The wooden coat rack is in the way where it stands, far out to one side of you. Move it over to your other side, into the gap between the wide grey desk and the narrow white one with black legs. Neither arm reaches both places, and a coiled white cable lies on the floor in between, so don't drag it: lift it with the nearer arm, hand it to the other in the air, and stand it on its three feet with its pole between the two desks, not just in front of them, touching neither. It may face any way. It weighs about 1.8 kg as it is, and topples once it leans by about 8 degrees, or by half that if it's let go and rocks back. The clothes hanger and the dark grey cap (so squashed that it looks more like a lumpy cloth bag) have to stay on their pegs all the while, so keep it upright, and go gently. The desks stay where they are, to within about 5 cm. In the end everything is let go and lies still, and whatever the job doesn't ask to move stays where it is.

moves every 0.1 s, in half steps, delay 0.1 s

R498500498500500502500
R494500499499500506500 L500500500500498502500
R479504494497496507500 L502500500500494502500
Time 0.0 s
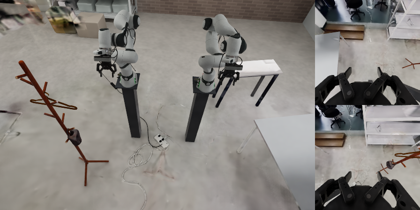C551 R404766530496586449401503511089e438726678 L633768507496587451400501508089e631726659

R462506491493494507500 L502500500500488502500
R432518484487488506500 L504500499500478502500
R407528478483486505500 L506500499500468500500
R382550475478484504500 L510500500500458498500
R369568473474482505500 L514500499500452498500
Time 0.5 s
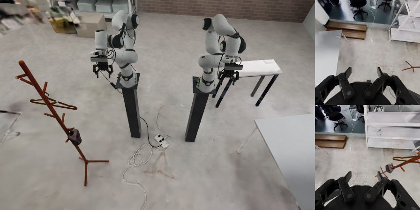C551 R395768527498582442400502506089e435725678 L633768507500587451400499499089e628726659

R365588474474484505500 L516500499500448498500
R369602475474486505500 L518500497500446500500
R380612475476488504500 L516502497500444500500
R387618474476490504500 L513502496500444502500
R392622475478492504500 L511500496502444502500
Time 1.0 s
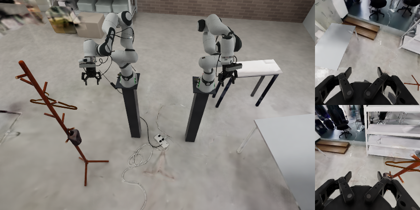C551 R369785524503569428400502497089e420722674 L636768507517586452405500468089e617725657

R394624477478494504500 L511496496502444502500
R395622480480496502500 L511492496502444502500
R391618483480498502500 L509490496502444502500
R387614484480500502500 L509490496503444504500
R389608484478502502500 L509490494503444504500
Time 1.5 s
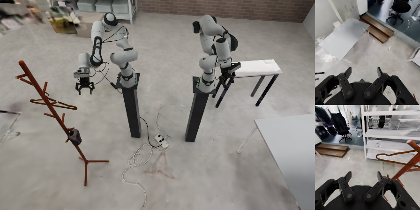C551 R348812523504560420400501496089e392726668 L638769507532586460422500437089e605723653

R391600481474502501500 L509492494503444504500
R394592477467504498500 L507492495503444504500
R390586475463506497500 L505492495501444504500
R384584474461510497500 L505492493501444504500
R373578474461514499500 L505492493501446504500
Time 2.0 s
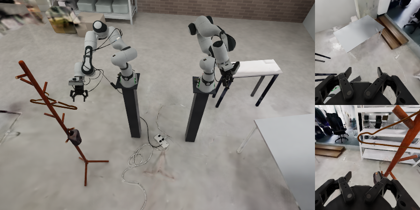C551 R326836526500556417400500500089e372745666 L640769508543586473448500415089e596720644

R367574475464516501500 L505492495501446504500
R365560476468518502500 L503492493501450504500
R368548477470518501500 L501492494503454504500
R382530479474516503500 L499494494503464504500
R397518480478512502500 L497494494501472504500
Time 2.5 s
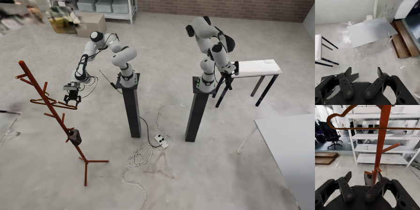C551 R303852527490544411401500511089e364771668 L642768508550586488476500403089e589717635

R421506482482510503500 L495494495501480504500
R438498483486506503500 L493494497501486504500
R460492483489504504500 L493494497501490504500
R476486482489502504500 L493494497501492504500
R487484482489500504500 L493496497501494504500
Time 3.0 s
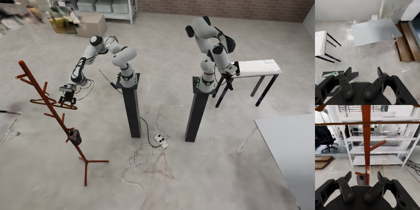C551 R290856527485541410401501517089e362781666 L643768507550586492484500401089e588716631

R493482483489500504500e502526502 L493496497500494502500
R495482483489500504500e502526502 L495496497
R495482483488500502500 L495496497
R495480483490500502500
R495482485490500500500
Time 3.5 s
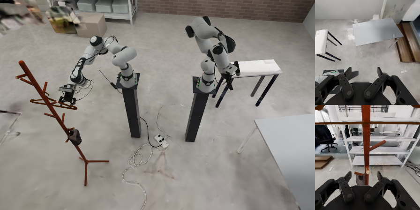C551 R289856526484540410401500517089e362782665 L642768507550587494487500401089e587715630

R496488489492500499500
R499494494
hold
hold
R503498504
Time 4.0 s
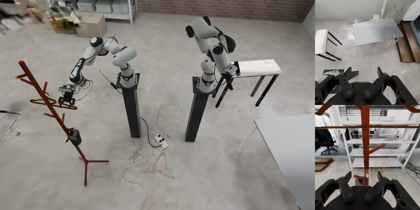C551 R289855524484536408401500517089e362784665 L642768507549587494487500401089e587715629

R503498504
R501498504
R503500504
R503500504
R502500502
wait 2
R504500497502500500473
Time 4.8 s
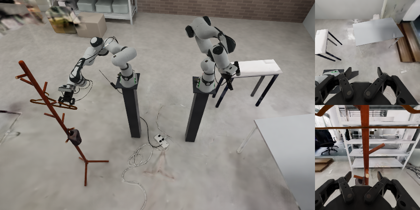C551 R288854524484535408401501517089e362785665 L642768507549587494487500401089e587715629

R503502493502500500473
R498502476502500500474
R494504458502500500491
R487508431
R478514413
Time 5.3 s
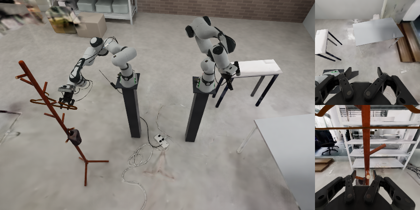C551 R289854522485535408401501516062e361785663 L642768507549587494487500401089e587715629

R468518400
R463522395
R463522399500506498500
R462522405500508498500
R463518417497508496500
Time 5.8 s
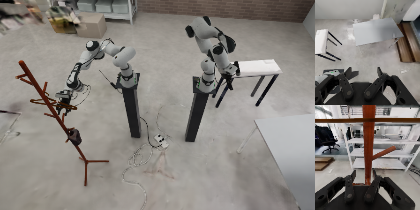C551 R288856505487537408401499513062e354786651 L642768507549587494487500401089e587715629

R465516429497510496500
R468512445497510496500
R472508456497508496500e487512452
R476504470497508496500e489506463
R478500478500506500500
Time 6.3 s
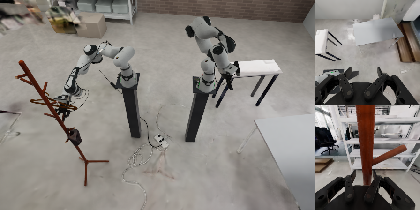C551 R285859495487536408401501514062e350790640 L642768507549587494487500401089e587715629

R481496485
R484498489
R486498490
R486498490
R488498492
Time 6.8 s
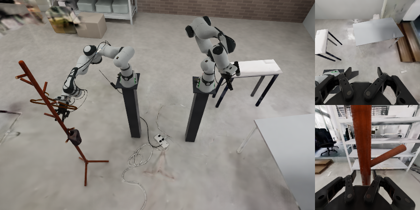C551 R284859494486536408401502516062e349789638 L642768507549587494487501401089e587715629

R493498493
R495500497
hold
hold
hold
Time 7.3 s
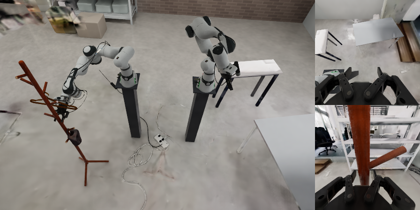C551 R283859492485536408401501517062e349789637 L642768507549587494487501401089e587715629

hold
hold
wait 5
R502498502500500500460
R502498502500500500460 L502500498500502500500
R502498502500500500460 L503500493500508500500
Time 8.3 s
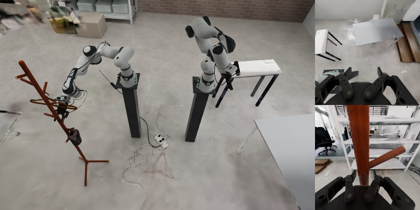C551 R282859493484536408401501517053e349789637 L642768507550587494487500401089e587715630

R504498501500500500460 L504500491500514500500
R504498501500500500466 L505498485500524498500
R506498499500498500466 L509496482499534496500
R506492499500498500466 L512494477499544492500
R506486499 L514492475500550490500
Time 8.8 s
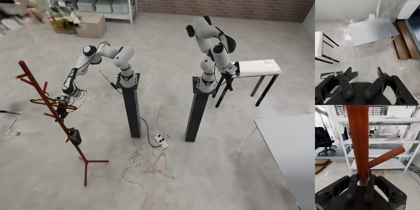C551 R282859493484536408402500517033e349789637 L642768504548587487476499403089e589715632

R506472499 L514494475500554488500
R506458499 L513494473497556486500
R506440499 L509496474497558486500
R508420499 L508498474497558486500
R514400497 L504498475497558486500
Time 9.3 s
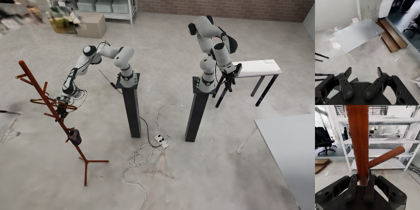C551 R282859493484537408402501517033e349788637 L642767499544584469446498416089e595716638

R519378492498496500490 L502498475496558487500
R530362488496492501490 L499500474496558487500
R540352483496490501490 L497502474494558487500
R557352477496486501490e508396519 L493504475494558487500
R575358474496482499490e510398521 L489504475494558487500
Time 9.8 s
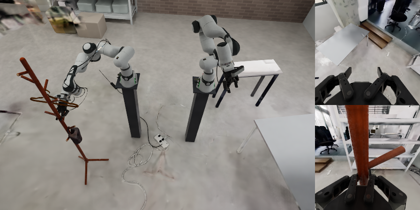C551 R286852493486538409401499515033e349781639 L642767493533581451419497441089e604716644

R598374470496476499490 L486506476492558489500
R616388469496472499490 L483506475492558489500
R635406469494466499490 L479508475490558490500
R643416470494464499490 L475510474490558492500
R653420470494460499490 L471512473490558492500
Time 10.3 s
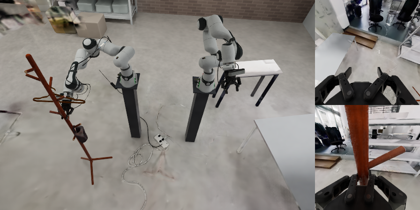C551 R306844489500539408400500500033e350772641 L638769488515576436403497474089e618715647

R659422469494460499490 L468512471491558494500
R665422468494458501490 L466514470491558494500
R667422470494456501490 L463516466491556496500
R668424472494454503490 L461518464489556496500
R668428472494454503490 L460520460489556498500
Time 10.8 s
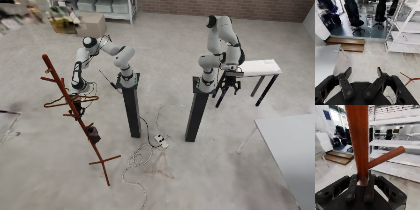C551 R337843485524538411403503475033e350768641 L632771485491570430401498511089e637716647

R665432470494454503490 L458522459489556498500
R667436470496454503490 L456522459489554498500
R667438470496454503490 L454520460490554500500
R668440472496456503490e493478461 L454516458490554500500
R668442474496456503490e494482456 L453512456488554500500
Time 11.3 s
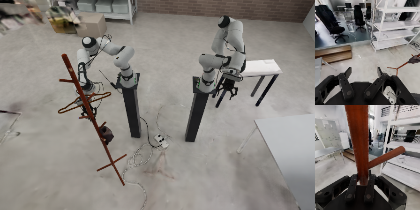C551 R370841482548536420414502449033e349765636 L621777482463565433411497546089e660718638

R668444476498456502490 L453510456488552502500
R667444478500456500490 L450508458486552503500
R669446479500458498490 L446508461487552504500
R669448481502458498490e495490430 L441506466487554506500
R672448483502458498490 L437502469488556510500
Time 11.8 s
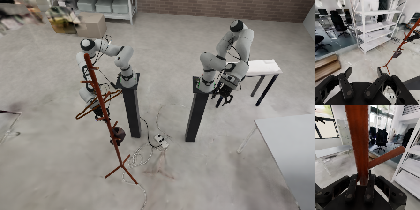C551 R402840480568536436431499427033e347765625 L609784477440560446432498574089e680723621

R670450485502458498490 L432498472488556512500
R670450483502460498490 L430496470486556515500
R670450483502462498490 L424496471487554517500
R670450483502462498490 L419498470487554519500
R670450483504462497490 L411500469489554520500
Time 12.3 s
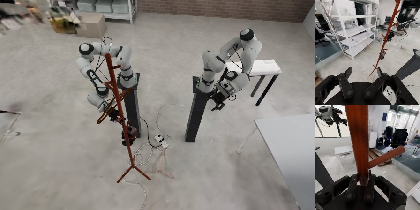C551 R435840480582537456453499412034e348764607 L592792475421553470463498593089e692732598

R667450480504464497490 L406500466489552520500
R664450476503464495490e530516385 L398500466490552522500
R666450474503466495490e538520383 L392502465492550522500
R666450474503468495490 L390500465492548524500
R668448472501468494490 L388500463492544524500
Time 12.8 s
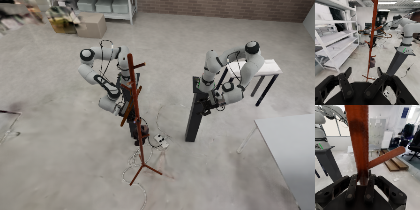C551 R468840482589539478476499403034e353764586 L568799476410544500499496600089e695744570

R663448470501470492490 L398496462494536521500
R659448471503472491490 L405492460493530519500
R647446469502478489490 L428486460493522518500
R637446469504480489490 L444482459493516516500
R620446468504484489490 L470478459492510512500
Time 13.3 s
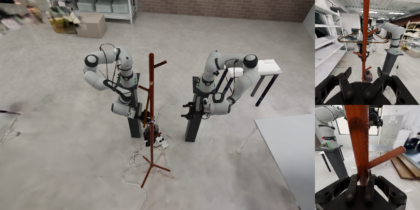C551 R497840484591541496497499400034e366765565 L544805478409534524523495597089e686755546

R606446469504486487490 L488474457492506510500
R588446468504490487490 L506470456489500508500
R573446466504494487490 L518470454489498506500
R555444468506496489490 L524468455489496506500
R545444467506498489490 L526470455489496504500
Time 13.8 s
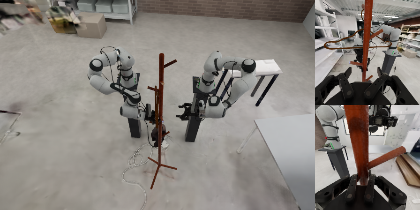C551 R513841484591541506507498400034e375767555 L537806478409531529528494596089e682760540

R533442468506500489490 L526468455489496504500
R525442469504502489490 L527468457489496504500
R521440470504502489490 L527468457489496504500
R519440472504502489490 L524470463491498504500
R519440470504502489490 L518476478492498503500
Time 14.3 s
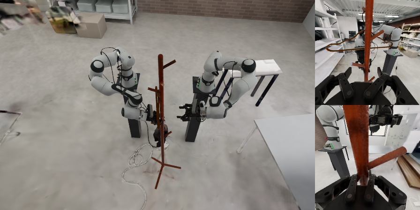C551 R516841484591540507508499400034e378768553 L538804474409531527527497596089e682760540

R519440472504502489490 L511484492
R520442474504502489490 L504494501
R517454481504504491490 L499500508
R511472492505502493490 L496502509
R504490501 L496502509
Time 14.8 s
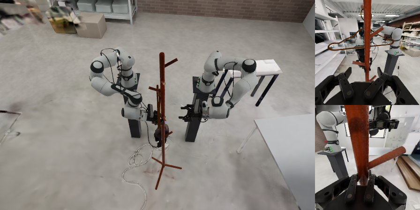C551 R518834480593537507508499400034e378770552 L540802471408530525527500596089e683761540

R502502510 L497502507
R500504510 L499502504
R499504508
R497504507
R497502505
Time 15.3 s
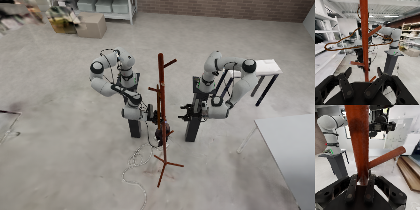C551 R519834480593535507507501400034e377772552 L540802473408530526528500596089e683761540

R496502503
R497502505
R499502504
R499502504
R499502504
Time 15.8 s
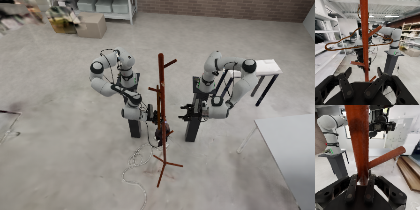C551 R518834480593535507507501400034e377772552 L540802472408530526527500596089e683761540

R499502504
hold
hold
hold
hold
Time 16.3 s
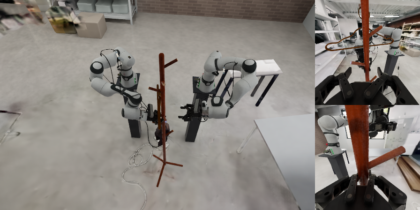C551 R518834480593535508508501400034e377772552 L540802472408530526527500596089e683761540

hold
L496502501500500498473
L494502501500500498473
L475502509500500498474
L460504513500500498490
L435508520
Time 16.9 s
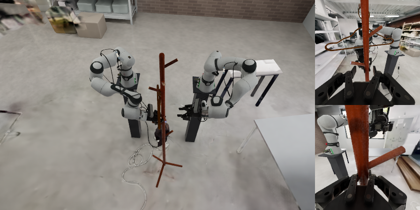C551 R518834480593536507507501400034e377772553 L539802473408530525527501596062e682761540

L415510524
L403512524
L398514523
L404516519506500497500
L410518518506500497500
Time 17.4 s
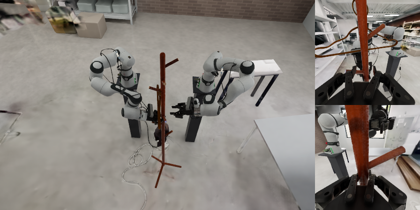C551 R518834480593536507508500400034e377771553 L524802478408530525527503596062e677761535

L423518514506500497500
L434516508506498497500
L449514501506498497500
L461514497506498497500
L474512492506498497500
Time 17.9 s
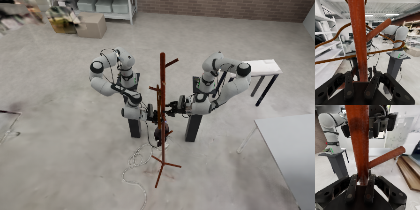C551 R518834480593536507508500400034e377771553 L511803483408530526528503596062e669762529

L482512489506498497500
L488512488506498497500
L490510488506498497500
L490510488506498497500
L490510488506500497500
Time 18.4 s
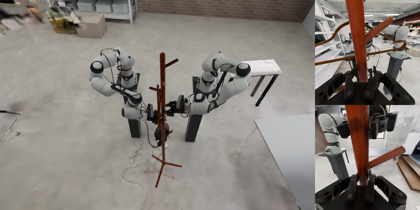C551 R518834481593536507508501400034e377771553 L510803483408530525527503596062e668762528

L490508488
L490506492
L493502497
hold
L503498504
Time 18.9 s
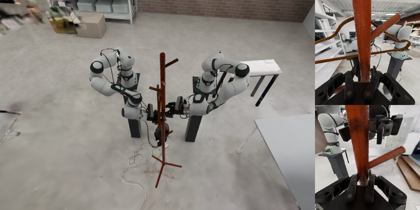C551 R518834480593536507508500400034e377771552 L508805481408531525527500596062e666762527

L507498503
L505498503
L505498503
L505498503
L504498501
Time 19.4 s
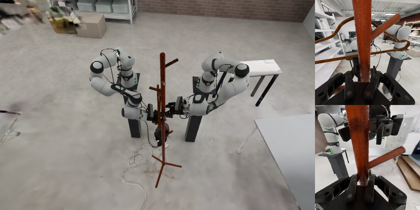C551 R518834480593536507508500400034e377771552 L508805481409531526528500596062e666762527

L504498501
L504498501
L503498504
L501498504
L499498504
L499498504
L497496505
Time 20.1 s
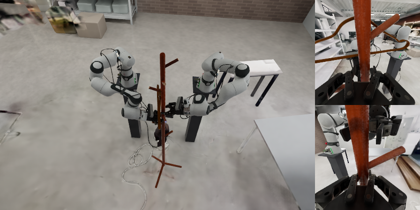C551 R518834480593536507507500400034e377771552 L509805481409531526527500596062e666762527

L495496507
L489496508
L485494507
L485494505
L486496501
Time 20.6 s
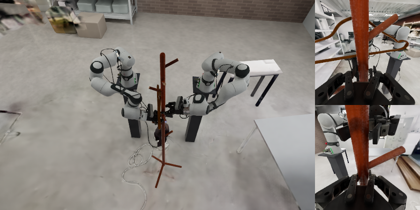C551 R518834480593536507507500400034e377771552 L508805483409531527528500596062e666763527

L487498498
L487498496
L487498496
L487498496
L489498496
L491500496
L495500497
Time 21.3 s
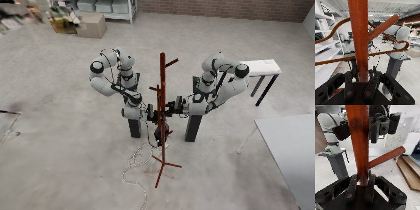C551 R518834480593536507507500400034e377771552 L507804483409530527528500596062e666762527

hold
hold
hold
hold
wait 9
L500502500500500500460
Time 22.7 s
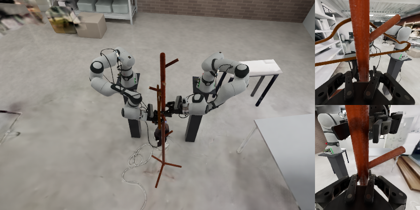C551 R518834480593536507508501400034e377771552 L506804483408530526527500596062e665762527

L500502500500500500460
L500502500500500500460
L500500500500500500460
L501500504500500500466
L501500504500500500466
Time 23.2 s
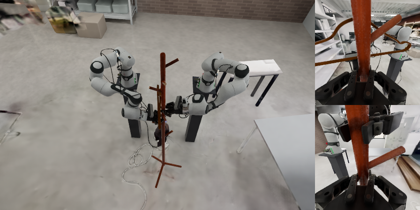C551 R518834480593536508508501400034e377771552 L506804482408530526527500596033e665763527

R500516498 L501484504500500500466
R500532498 L501470504
R500530498 L501470504
R500530498 L501470504
R498530498 L499470504
R497530496 L499468504
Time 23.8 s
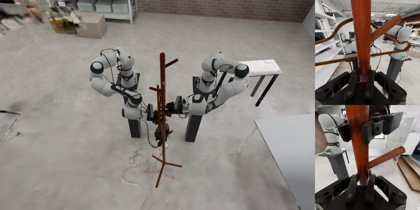C551 R519834481593535508508501400034e377772552 L507804482408531526527500596033e665762527

R497514496 L499484504
R497498496 L499500504
R495498497 L499500504
R495498497 L499500504
R495498497 L499500504
R495498497 L499500504
R495498497 L499500504
R495498497 L499500504
R495498497 L499500504
R495498497 L499500504
R496498499 L499500504
R496498499 L499500504
R496498499 L499502504
R496500499 L499502504
R496500499 L499502504
R496500499 L499502504
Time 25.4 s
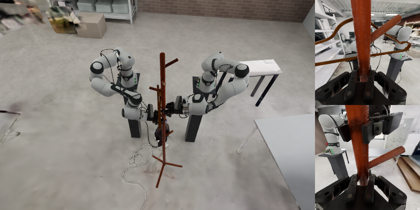C551 R519834480593535508508501400033e377772552 L507804482408531525527500596033e665762527

R496500499 L499502504
L499502504
L499502504
L499502504
L499502504
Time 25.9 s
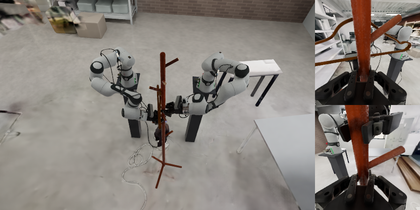C551 R518834480593536508508500400034e377771552 L507804482408531525526501596033e665762527

L499504504
L499504504
R498500500500502502540 L499504504
R498500498500502502540 L499504504
R498500498500502500540 L501504504
R499508504500500502540 L502496502
R500500500500500500534 L500500500500500500490
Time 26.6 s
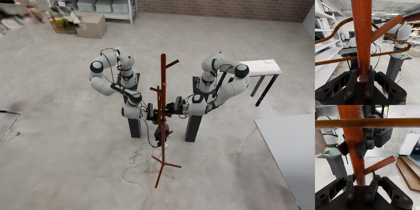C551 R519830478594535506505501400062e377770553 L507808484409531526527500596033e665763527

R500500500500500500520 L500500500
R501510504500498500507 L501494492
R499518506 L499488486
R509520506 L501488486
R512520508 L501488486
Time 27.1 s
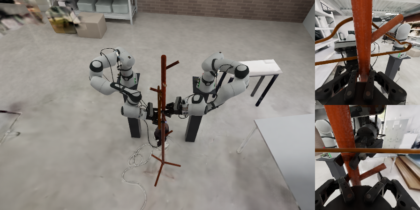C551 R519827477594534504503503400089e377770553 L507810486409532527528499596033e666763527

R512520508 L501488486
R512520508 L501488486
R512524508494496501500 L501484486
R510528510492496501500 L501480484
R511536514492496501500 L501472482
R511542518492496501500 L498464480
R500548520492494501500 L498454478
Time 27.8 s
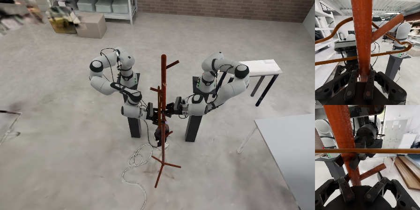C551 R519826476594534503502502400089e377770553 L507810485409532527528500596033e666763527

R488552523494494501500 L496446476499498504490
R462552523494492501500 L496442476
R437552522494492501500 L495440474
R408552521494492501500 L496442476
R389550524494490501500 L498448478
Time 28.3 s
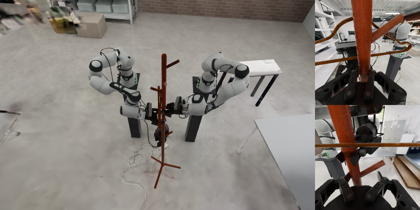C551 R515827475594534501501502400089e374770555 L507809485409532526528501596033e666763527

R379550526494490501500 L498454480
R382548536494488501500 L500460478
R398548541494488503500e455500553 L500460476
R412546542494486503500e464500545 L499460474
R439546544496486503500 L500462476
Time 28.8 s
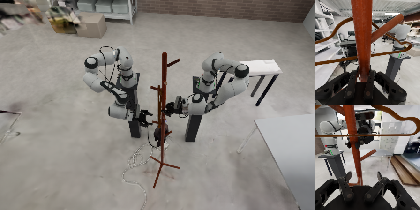C551 R492827473594533499499501400089e365770565 L507807485409531527528501596033e666763527

R457546542497486505500 L501472482
R479546540497486505500 L500486488
R493546540497486505500
R501546540497486505500 L498508502
R503546540497486505500 L497510507
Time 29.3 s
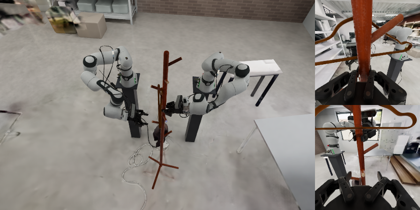C551 R485827473595533499498501400089e361770570 L507801481408530525527501596033e666762527

R503546540497486505500 L497508507
R500542533497488505500 L497508505
R500532520497492505500 L496506503
R500518510499496504500 L496502503
R500506502 L496500503
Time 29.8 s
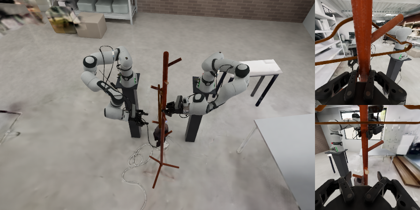C551 R485832478594533504504500400089e361770570 L507803482408531526527500596033e666763527

hold
hold
hold
hold
hold
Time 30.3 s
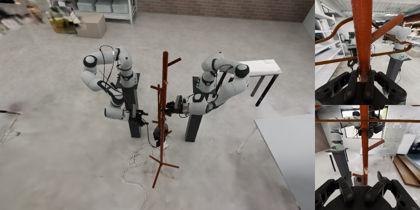C551 R485833478593535504505499400089e362769569 L507803482408531526528500596033e666763527

hold
hold
hold
hold
hold
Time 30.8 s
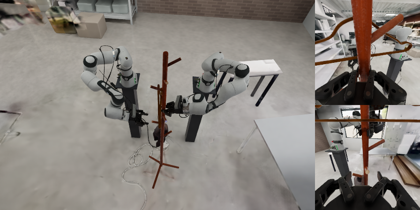C551 R485833478593535504505499400089e362768569 L507803482408531526527501596033e666762527

hold
hold
hold
hold
hold
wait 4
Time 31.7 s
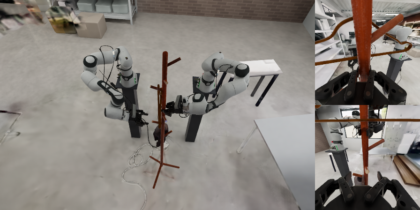C551 R485833478593536504505500400089e362769569 L507802482408531526527501596033e666762527

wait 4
L502500500
L511500502
L517500503
L534500508
L549500511
L573498519502498500490
L592498524
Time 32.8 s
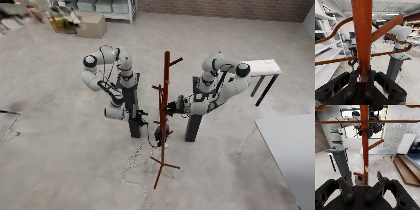C551 R485833478593535504505500400089e362769569 L511803482408531524526501597033e669762530

L618496533502496500490
L635498540
L657498547502494500490
L670500552502494498490
L683500556502490498490
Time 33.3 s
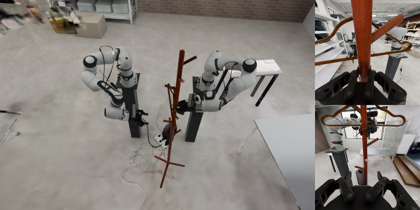C551 R485833478594535504505499400089e361769569 L533802485407530520521501598033e686761545

L692502559502488498490
L696502560502486498490
L696502560500484498490
L696502558500482500490
L691500555500478500490
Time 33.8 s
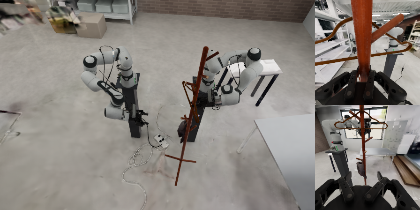C551 R485833478594535504505499400089e361769569 L571803493405531510511501599033e703759580

L689498553502474502490
L686494552503472504490
L685494554503468504490
L683492554503466506490
L679492555503462506490
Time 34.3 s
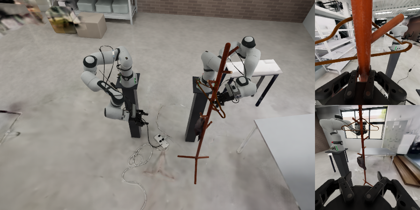C551 R485833478594535504505499400089e361769569 L610803501406533490491502600033e701759622

L677492555501458508490
L669490557501456508490
L659490557500454510490
L643488557500454510490
L630486556500452510490
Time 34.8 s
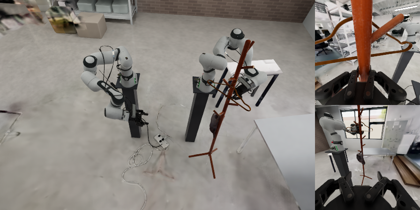C551 R485833478594535504505499400089e361769569 L647804510415535462460503592033e682758652

L616486558498454511490
L604486558498452511490
L595486562496452511490
L588486561496450511490
L581484565496448511490e364532557
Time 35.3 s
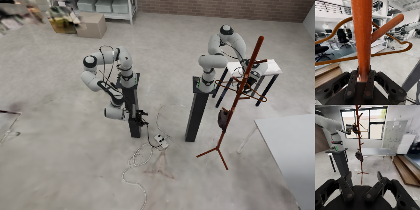C551 R485833478594535504505499400089e361769569 L672804522432535436433503574033e659758668

L575484568494448511490e358532548
L569484575494448511490
L564482582494446511490
L558482595494446511490
L555482604494446511490
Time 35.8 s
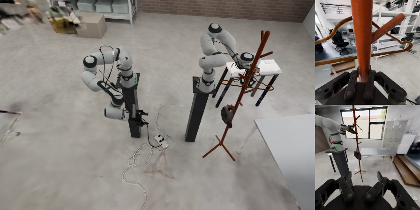C551 R485833478594535504505499400089e361769569 L689804538457535417412504547033e632758675

L552482617492446512490
L552482627492446510490
L550482641492446510490
L550482652491448508490
L554482663489450508490
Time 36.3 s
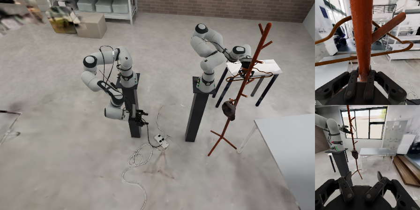C551 R485833478594535504505499400089e361769569 L702804563490535407401504512033e600758671

L561482670489452506490
L577482675489454506490
L589484677489456504490
L606486670487460504490
L621488663485462505490
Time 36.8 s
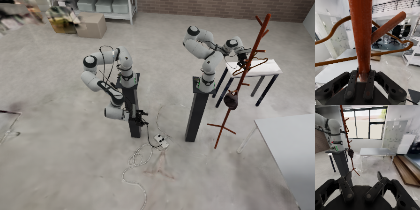C551 R485833478594535504505499400089e361769569 L715803597522536409403505478033e582758662

L641492649485464505490
L657496636483466507490
L674502617483470507490
L686506604481472508490
L695512591481474508490
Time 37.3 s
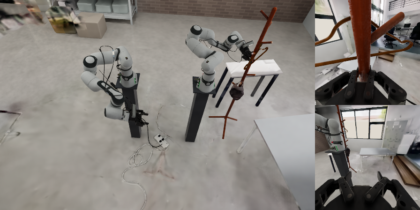C551 R485833478594535504505499400089e361769569 L739804627545536418411507455033e592759667

L700518582481476506490
L700524569483478505490
L700530561483480505490
L694534550482482503490
L687536545482482503490
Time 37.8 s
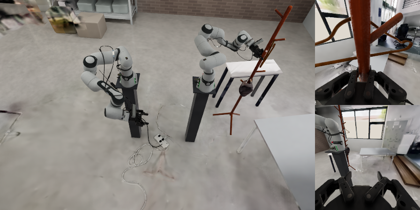C551 R485833478594535504505499400089e361769569 L773807641557535426419506441033e619762676

L674540538484484503490
L662542532484486503490
L643544525486488503490
L630544523487488504490
L611544518489490504490e607544472
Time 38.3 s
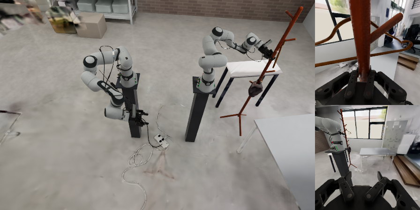C551 R485833478594535504505499400089e361769569 L802813647564533430425505434033e644770676

L597542517491492504490e596534470
L577538510492494503490
L562534507
L546526506
L536522508
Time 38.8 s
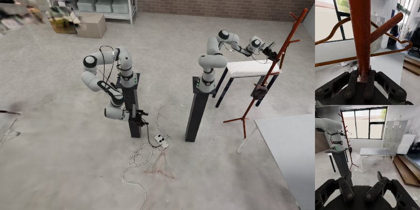C551 R485833478594535504505499400089e361769569 L817820649567531432429501430033e658775672

L523516506e532502484
L517512503e526494487
L512506500
L508500497
L505494495503504504490
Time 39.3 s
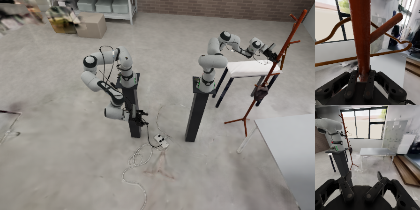C551 R485833478594535504505499400089e361769569 L820824650568529433430501429033e662777670

L505494495503504504490
L505494495503504504490
L503494495503504504490
L502496498503504504490
hold
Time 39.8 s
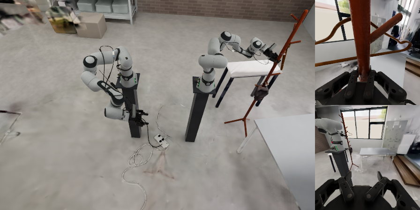C551 R485833478594535504505499400089e361769569 L821823649568529432429501429033e663776670

hold
L496504503
L496504503
L498504500
hold
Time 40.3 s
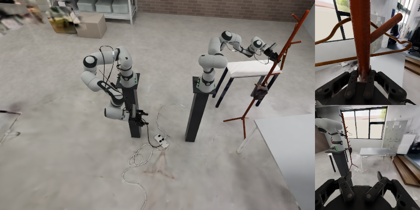C551 R485833478594535504505499400089e361769569 L821823650567531432428501430033e664775669

hold
hold
hold
hold
hold
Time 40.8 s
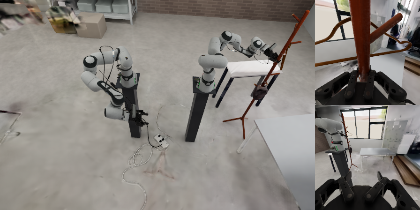C551 R485833478594535504505499400089e361769569 L821824650566531432428500430033e664775669

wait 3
L500498500
L498500500
L497506505
L495510507497500496490
L494516509
L492522512e498506500
L492526512e500506500
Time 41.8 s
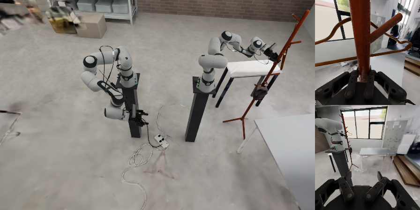C551 R485833478594535504505499400089e361769569 L821824650567531432429500430033e664775669

L492528512
L495526507
L497524507
L499524506
L499528506
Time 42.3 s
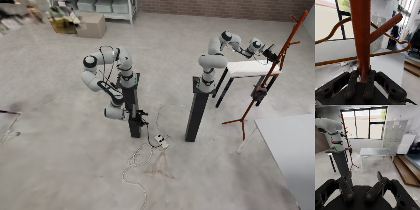C551 R485833478594535504505499400089e361769569 L820826650567530432429498430033e664776669

L499530506
L499530506e511500494
L499530508e511500494
L499532508
L499532508
L497532509506502499490
L497532509506502501490
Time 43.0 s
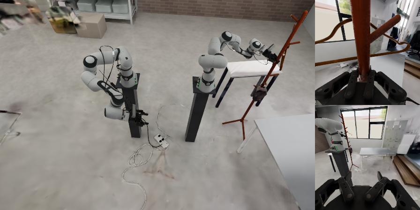C551 R485833478594535504505499400089e361769569 L820826650567527431429498430033e664776669

L497532509506500501490
L497532509509500503490
L497532507509500503490
L495532507509500503490
L496532509509500503490
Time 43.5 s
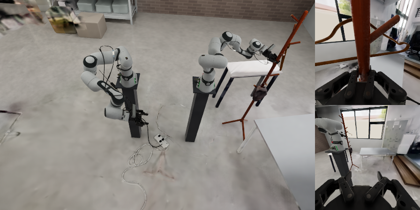C551 R485833478594535504505499400089e361769569 L821826650567526430428498430033e665776669

L496532509509500503490
L496532509507498503490
L497532509506498501490
L497532509506498501490
L497532509506498501490
L497526507506498501540
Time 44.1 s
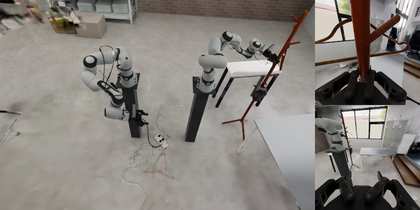C551 R485833478594535504505499400089e361769569 L820826650567527430428499431033e665775669

L499522506506498501540
L499518504506498501540
L498512500503498504540
L500506498501498504535
L502502498499498504522
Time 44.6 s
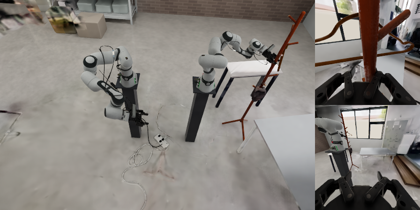C551 R485833478594535504505499400089e361769569 L820828651567528431428502431073e665775668

L504498497499498504510
L504494497
L503494495
L504494497
L502494498496496503500
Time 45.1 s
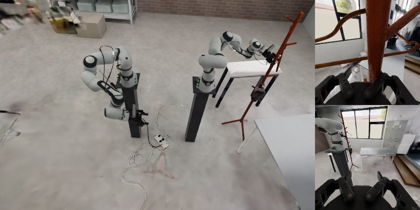C551 R485833478594535504505499400089e361769569 L820829651566529431427502431089e665775668

L502494498496496503500
L500494498
L497496494
L495496495
L495498495
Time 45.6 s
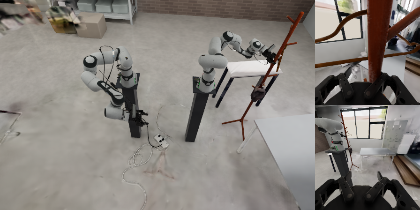C551 R485833478594535504505499400089e361769569 L821828651567529432429501430089e665775668

L493498497
L494500499
L494500503
L494500503
L496500503
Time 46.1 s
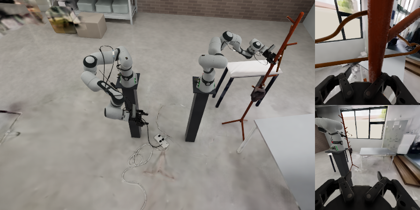C551 R485833478594535504505499400089e361769569 L821828650567529432429500430089e665774668

hold
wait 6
L500500498
L495498497
L480496502
L465494508
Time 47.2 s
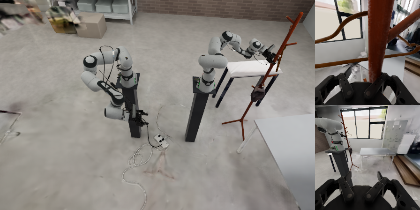C551 R485833478594535504505499400089e361769569 L820828650567529432429500430089e663774669

L446492526
L432492539
L418496553
L409498561
L404500564505506503500
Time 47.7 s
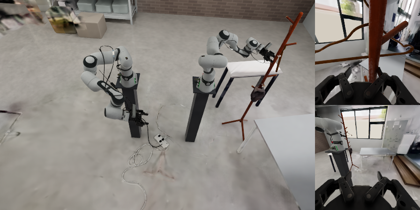C551 R485833478594535504505499400089e361769569 L813825657569527433431499428089e656774672

L402500563507508503500
L404502556507510503500
L410504551507510503500
L418506541507508503500
L425508536507508503500
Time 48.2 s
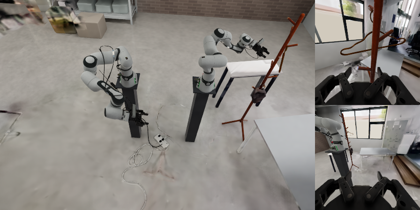C551 R485833478594535504505499400089e361769569 L798822673570526433431499428089e645771676

L439512521507508503500
L451512509507510503500
L465514496507510503500
L475516488507508503500
L479518486507508503500
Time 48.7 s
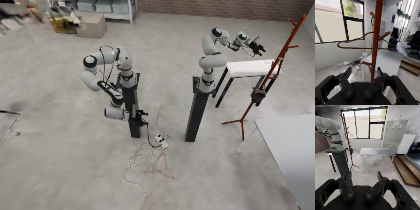C551 R485833478594535504505499400089e361769569 L791821679570526433431499428089e639770677

L481518485507508503500
L481518485507508503500
L481518487507508503500
L482516489505506503500
L485512495505504503500
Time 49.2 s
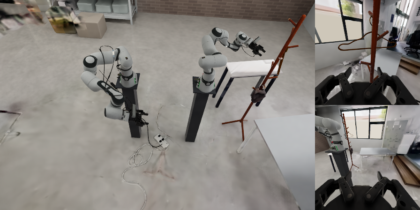C551 R485833478594535504505499400089e361769569 L790822678568527432429500429089e639770677

L491506497
L496500499
hold
hold
hold
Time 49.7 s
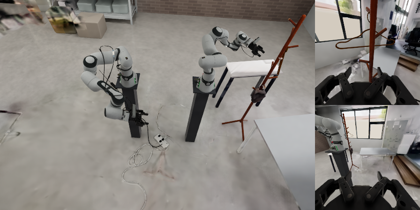C551 R485833478594535504505499400089e361769569 L789824678566530432428500430089e639768676

hold
hold
L502496500
hold
hold
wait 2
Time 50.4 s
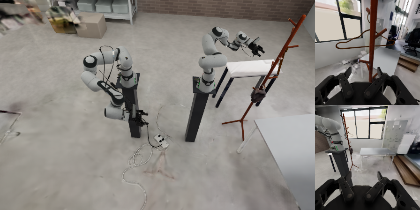C551 R485833478594535504505499400089e361769569 L789823677567530432428500430089e639768676

hold
hold
hold
hold
hold
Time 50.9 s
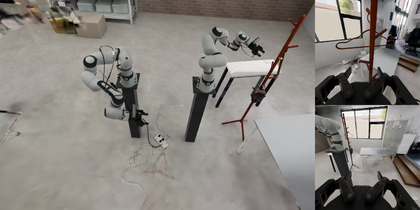C551 R485833478594535504505499400089e361769569 L789823677567530432428500430089e639768676

done
